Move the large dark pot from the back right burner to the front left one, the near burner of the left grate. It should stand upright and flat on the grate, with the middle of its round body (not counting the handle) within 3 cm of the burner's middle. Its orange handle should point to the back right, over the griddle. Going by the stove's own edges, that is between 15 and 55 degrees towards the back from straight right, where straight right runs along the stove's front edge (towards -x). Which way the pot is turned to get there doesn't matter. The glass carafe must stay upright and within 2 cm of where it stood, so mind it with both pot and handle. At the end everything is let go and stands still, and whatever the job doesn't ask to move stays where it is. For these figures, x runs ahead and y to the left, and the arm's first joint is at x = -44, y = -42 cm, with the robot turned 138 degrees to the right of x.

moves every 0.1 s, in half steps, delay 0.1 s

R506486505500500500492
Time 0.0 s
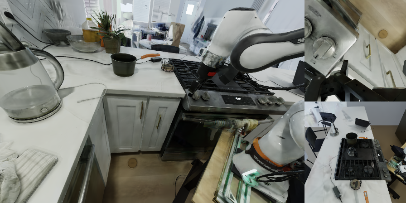C538 R566576374501599516433512427084e657472295

R511470511500500500492
R524444525500502500486
R536418536502504500493
R556394556504506500486
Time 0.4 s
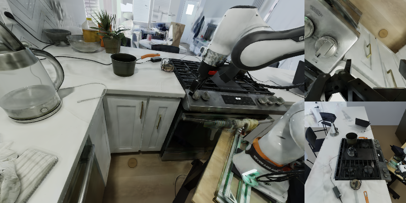C538 R567572376500599516432512428068e658472294

R573382570506508501493
R588384584506512501486
R595390590508514501493
R590410584508514501489
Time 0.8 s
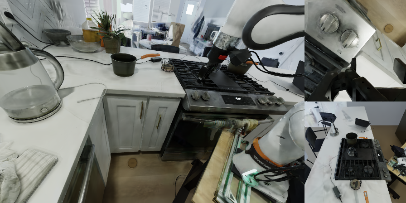C538 R577557387499598519427512433053e661474290

R583428575506514501495
R575442568506512499500
R555458548504508498500
R555462548504508498500
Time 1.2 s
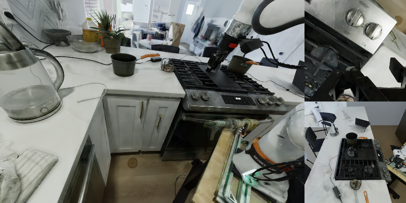C538 R588548398499597523421513440048e662475288

R559462552504510498500
R568458561504512498500
R557464550504510498500
R559468554504510498500
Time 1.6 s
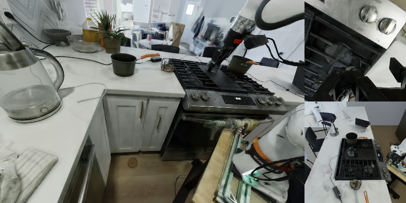C538 R595544406499597525417514445048e662475288

R560470561504512496500
R569468570506512499500
R554474560504510498500
R554476564504510498500
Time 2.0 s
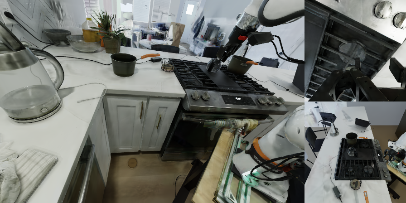C538 R604541413501596527414514452048e661474288

R555476570506510499500
R564476579508512499500
R553480566506510499500
R555482568506510499500
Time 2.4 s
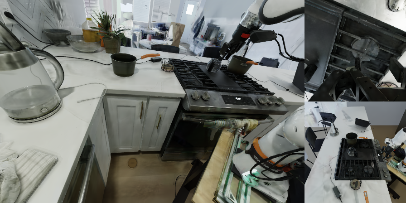C538 R612538421502595530410515458048e659473290

R557480572506510499500
R566480581508512501500
R555482568506510499500
R557484568506510499500
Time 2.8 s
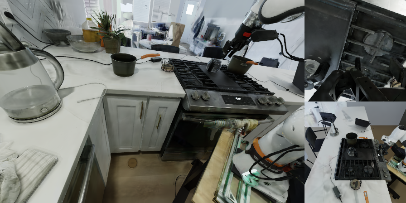C538 R620537429502595532407514465048e657472294

R559484572506510499500
R568484581508512499500
R555486566506510499500
R559488569506510499500
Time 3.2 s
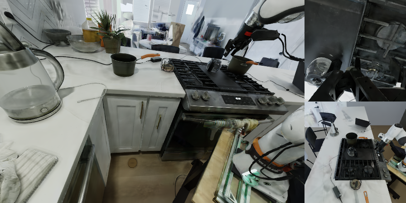C538 R627536438504594535405514472048e655471298

R561488573506510499500
R570488582508512499500
R557490568506508499500
R559492571504508496500
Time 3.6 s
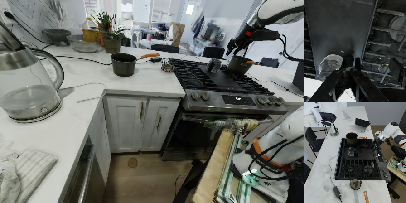C538 R636535446505593537403514479048e654470303

R561490573506510499500
R568490581506512499500
R555492568504508498500
R555494570504508500500
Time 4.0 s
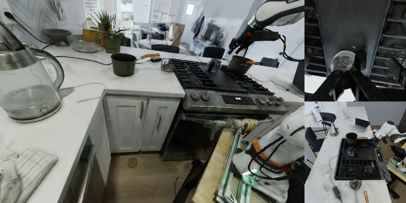C538 R644535454508592539402515485048e652469309

R555494574506508501500
R564494581506510503500
R551494568504508502500
R555496570504508502500
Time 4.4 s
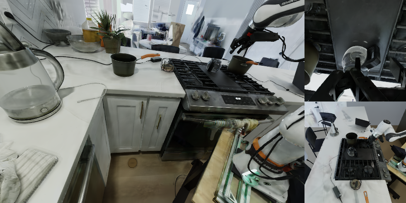C538 R652535463509591541401514491048e650469316

R556496576506508503500
R564496583506508503500
R553496568504506500500
R555498572504506500500
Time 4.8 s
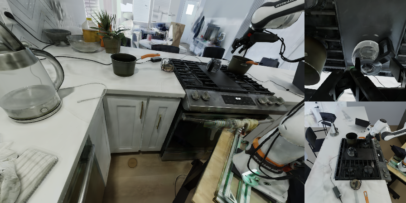C538 R660536471510590542401513496048e648469323

R556498576504506500500
R566500583506506501500
R555498570504504498500
R559500574504504498500
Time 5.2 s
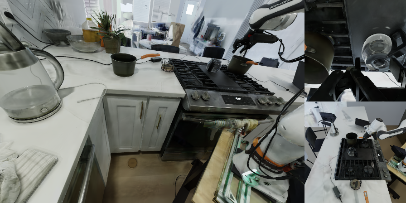C538 R668537479511589544401512501048e645471332

R558500578504504500500
R567500585504506500500
R557500572
R559502574
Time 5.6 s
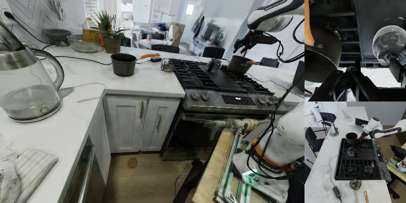C538 R676538488512589544401511504048e644474341

R558504576502502498500
R568504583504502498500
R555502568
R555506568
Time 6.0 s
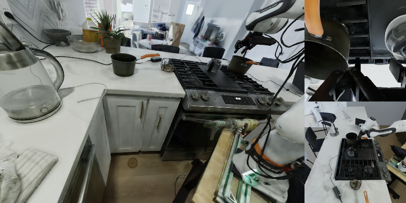C538 R684540497513588546401511507048e643478351

R549504567
R546502563
R542502559
R535502552
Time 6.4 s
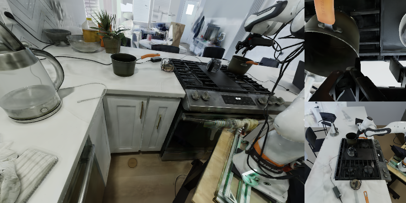C538 R692541504514587546401512508048e644483359

R527502547
R520500538
R517498534
R513496530
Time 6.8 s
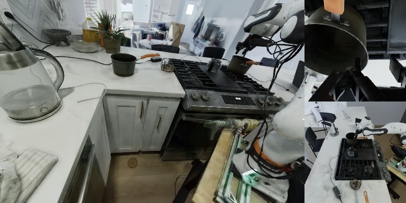C538 R695543508515588546401513508048e645488365

R511496527
R511496525
R512498523
R510498521
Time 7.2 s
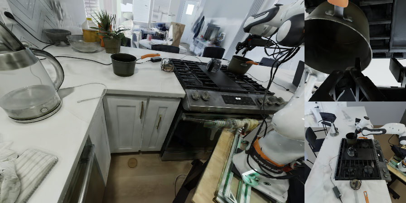C538 R697543511515588546401513508048e646490368

R506496517
R503496514
R499494510
R499494508
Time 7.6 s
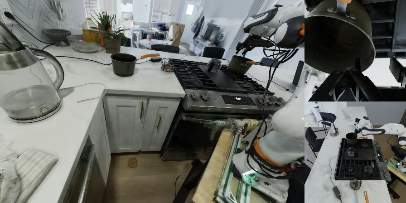C538 R698543512515587546401513508048e647491369

R499494508
R499494506
R499494506
R500496504
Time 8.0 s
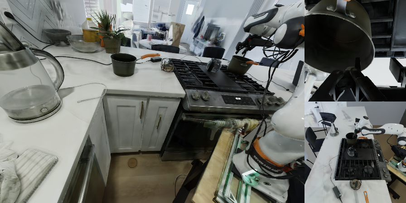C538 R698543513514588546401512507048e647492370

hold
hold
hold
hold
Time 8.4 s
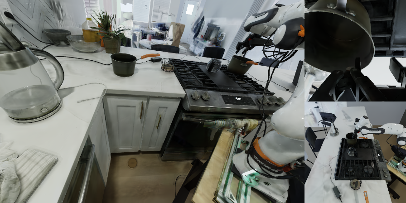C538 R698542513513588546401512506048e648493370

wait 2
R497514508
R494528517
R492552533
R495568546
R499558544
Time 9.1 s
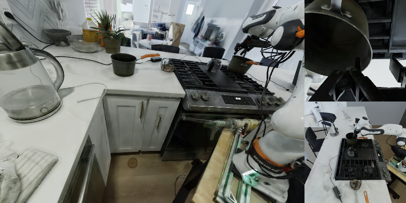C538 R696548515512589545401511505048e648495373

R507556545
R513552546504504498500
R514544542504504498500
R514536538506504499500
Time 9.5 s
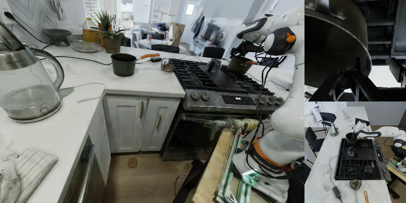C538 R697558520512589544401511505048e649501377

R511524531506504499500
R507514527506504499500
R504502521506502499460
R502496516506502499460
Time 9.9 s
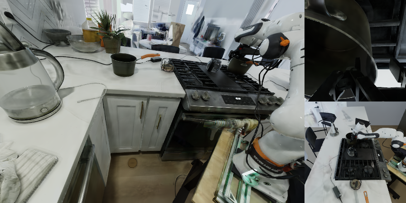C538 R698562522512589544401511505046e650505380

R503494512506504499460
R503494510504504498463
R501496510504504498472
R501496510504504498481
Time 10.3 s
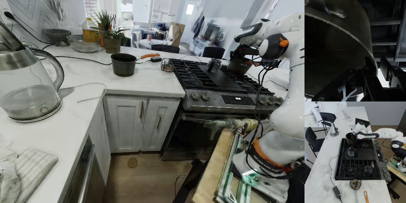C538 R698562523512589545401511505009e650505380

R499498508504504498490
R499498506502502498494
R499498506502502498495
R500498504502500498495
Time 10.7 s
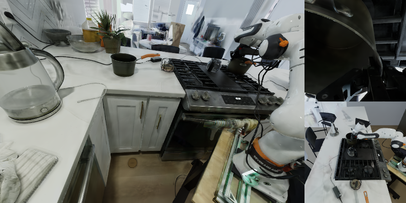C538 R698561523513588545401511506005e650505380

hold
hold
hold
hold
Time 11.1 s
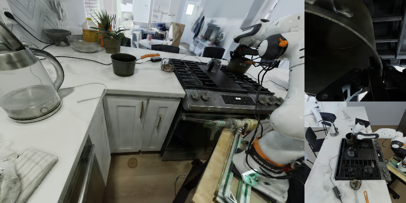C538 R698561524513588546401511507005e650506381

R500492498
R500486498
R500472498
R500456498
R502440496
R503428494
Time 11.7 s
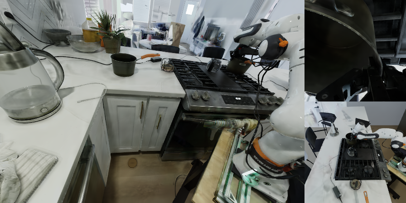C538 R697560525513587547401511507005e650506381

R505426492
R511430491
R513440489
R515450488
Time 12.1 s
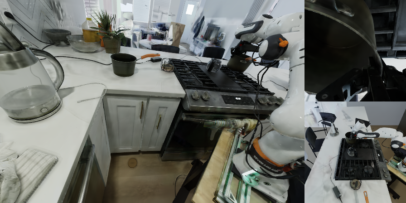C538 R696554525512587547401510507005e650506380

R515462488
R513468487
R513472489
R511472489
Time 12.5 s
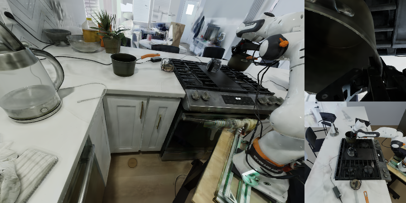C538 R697552525512587547401510507005e651506380

R511472489
R511474491
R509480493
R505490494
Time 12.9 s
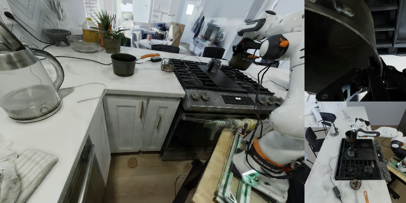C538 R698549524513588546401511506005e652505380

R500496496
R498502496
R496502498
R498502498
R492502481500494500494
R488502465500490500494
R478500437500478500494
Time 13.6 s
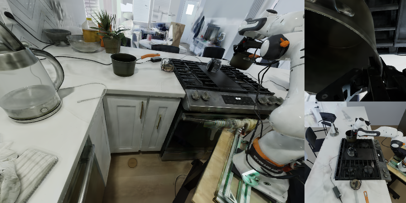C538 R698549523513588546401511506005e651503379

R471498414500470500494
R470500420500472502494
R461500411502468502494
R456504405504464502494
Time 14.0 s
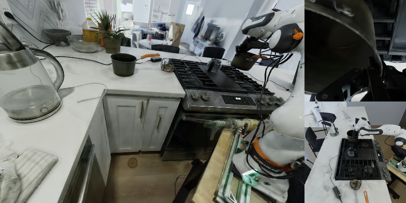C538 R698548514509589545401512495005e650494371

R450506398504460502494
R454504419504468504494
R452502417505468507494
R451498414508464505494
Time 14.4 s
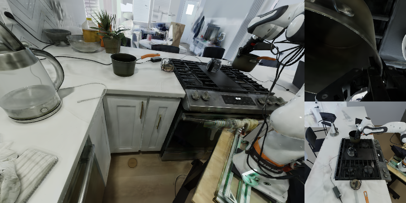C538 R694549502502590544403512480005e649485361

R451500412510462505494
R450498404510458505494
R448494400510456505494
R451492406510460505494
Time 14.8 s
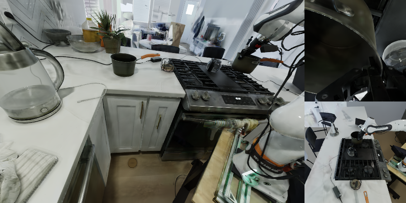C538 R690549490493590544408511462005e649478351

R447492406508458505494
R444492404508456505494
R447492414508460505494
R447490414507458507494
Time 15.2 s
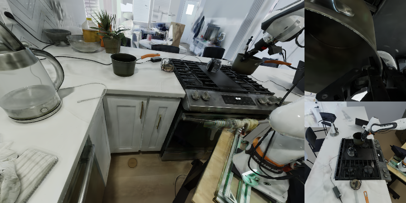C538 R685549477485590541417511445005e649474340

R445490412507454507494
R449490426507460507494
R448488424510458505494
R444488422510454505494
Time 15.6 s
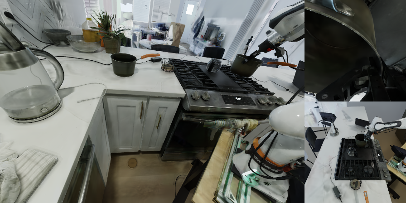C538 R680549465476590536430510430005e649471332

R450488438510462505494
R449486434509460507494
R445486430509454507494
R439488425509448507494
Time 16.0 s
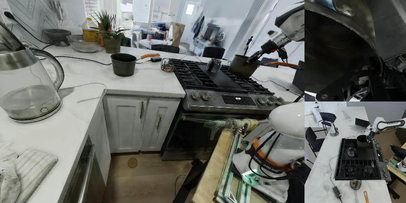C538 R675549454469590530446509416005e649470325

R437486425509446507494
R433486429509444507494
R432486435509442507494
R430488440510442505494
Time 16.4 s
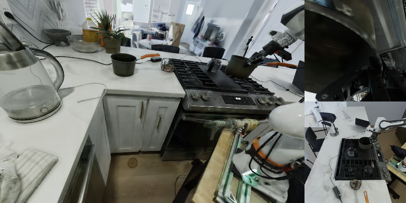C538 R667549443459589520470508405005e649469320

R429490446508442505494
R426490454508442503494
R424490460508442505494
R421488468508442505494
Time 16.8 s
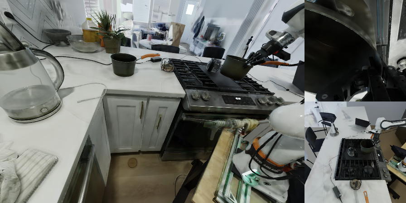C538 R659549434455589508498508400005e649469318

R420488474508442505494
R417486483508440505494
R414482491508440505494
R411482501508440505494
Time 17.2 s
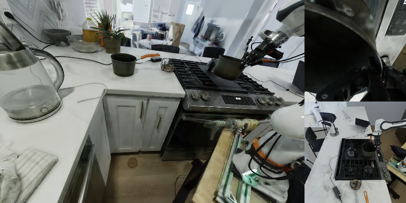C538 R648549428454588495526508404005e648469319

R408486511506440505494
R403492520506440505494
R401498526504440504494
R398506534503442506494
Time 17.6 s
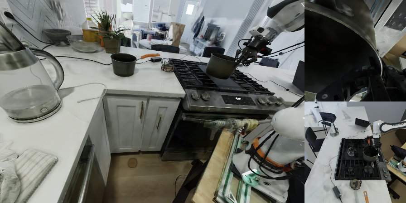C538 R636549427457588483552509415005e647469323

R396512537501442506494
R420510534501456506494
R424516534501460506494
R430518533503462506494
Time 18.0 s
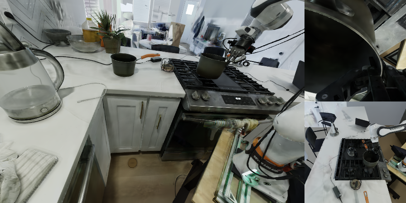C538 R624552430462588473570508429005e644471331

R443512528503470506494
R447516525501474506494
R454518521501480508494
R458520520501482508494
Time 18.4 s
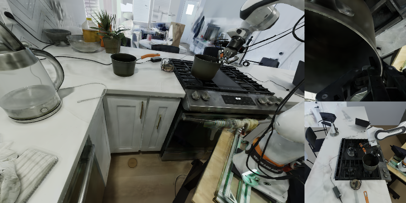C538 R618555433466589469578508438005e641472337

R466514517501486508494
R470514515501490508494
R474512515503492508494
R476512514503494508494
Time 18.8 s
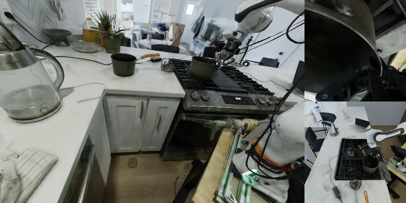C538 R617559433467588466580508441005e640473340

R476512514503494506494
R476514514505496507494
R476516514505496507494
R476514514505496509494
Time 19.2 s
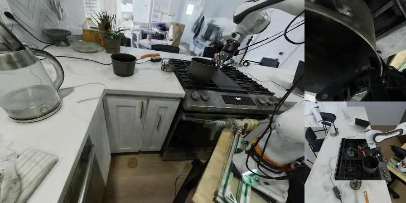C538 R617560433467588466580507441005e640473340

R477514510505496509494
R477512510505496509494
R475512509503496508494
R475512507503496508494
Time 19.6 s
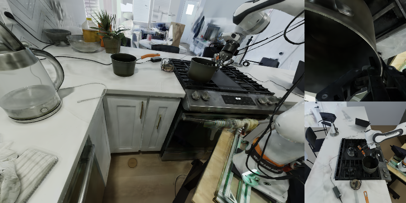C538 R617561434467588466581508442005e640474341

R475512507503498508494
R475512507503498508494
R477510506503498506494
R479508504501500506494
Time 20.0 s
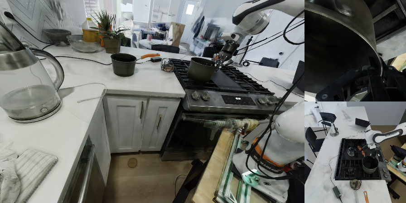C538 R616561435467588467582510443005e640474341

R486506501
R492502499
hold
hold
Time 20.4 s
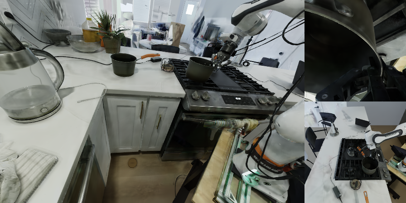C538 R614562435465588467581511443005e640474341

hold
R502500498500500500533
R502500498500500500533
R502500498500500500532
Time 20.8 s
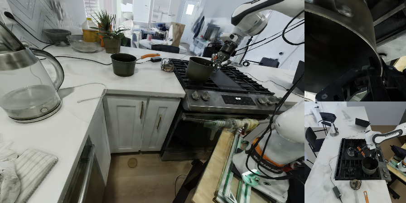C538 R613562435464588468581512443015e640474341

R504502496500500500523
R504502496500500498514
R504502496500500498506
R504502496
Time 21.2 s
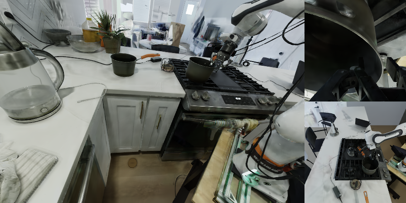C538 R613562435464588468581512443038e640474341

R504502496
R504500498
R504500498
R504500498
R504500498
R504500498
R508490503
R511480507
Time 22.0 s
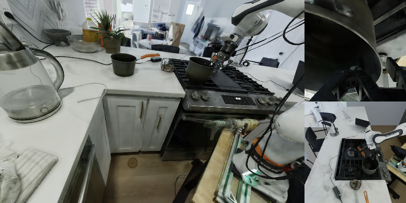C538 R613562435464588468581512443038e640474341

R520456518
R528434525
R535414532
R540404536
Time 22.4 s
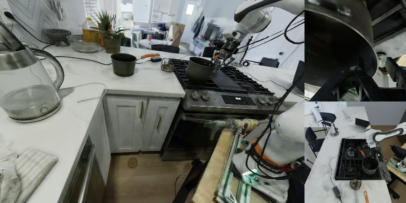C538 R616555437464588470581513443038e640474341

R536412538494500499500
R532426538492498499500
R523450535492498497500
R515468530492498497500
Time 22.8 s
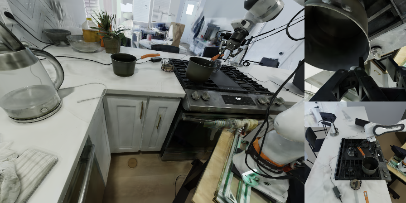C538 R622542440464588470581514443038e641474342

R507486525492500497500
R504494519492500499500
R503498512492500499500
R501498510492500499500
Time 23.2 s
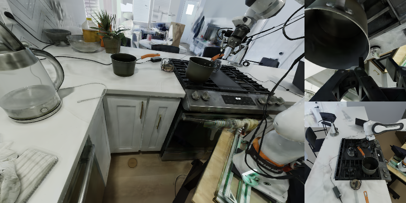C538 R622540442464589470581513443038e641475345

R501498508492500499500
R501498508492500499500
R501498510
R499498510
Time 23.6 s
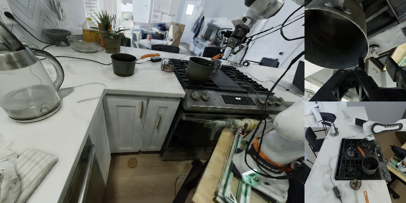C538 R623541442465588467582511443038e641476347

R497496508
R496496504
R496494502
R496496498
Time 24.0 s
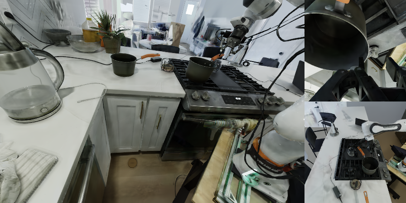C538 R623541443466588466582510443038e641477349

R496498498
R496500498
R496500496
R498500496
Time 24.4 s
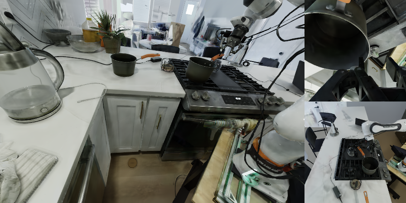C538 R623540443465588467581511443038e641477349

R498500496
R498500496
R498500496
R498500496
R498500496
R498502496
R498500496
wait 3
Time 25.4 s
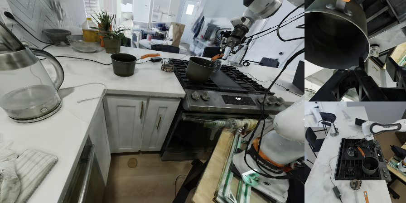C538 R622540443465587466581511443038e641477349

hold
hold
hold
R502502504
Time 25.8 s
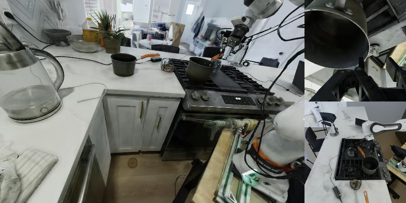C538 R622540442465587466581511443038e641477348

R502502504
R502502504
R500502504
R500502504
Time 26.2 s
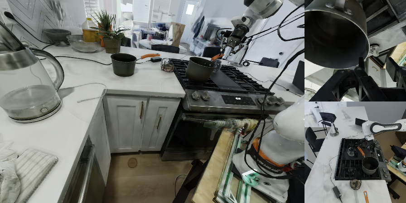C538 R623540443465587467581511443038e641477348

R500502504
hold
hold
hold
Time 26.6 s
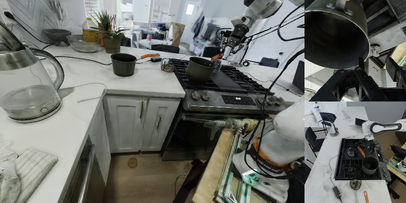C538 R622540443465587467581511443038e641477348

hold
hold
hold
hold
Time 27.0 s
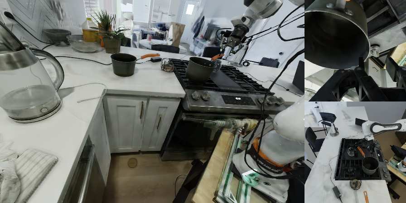C538 R622540443465588467581511443038e641477348

done
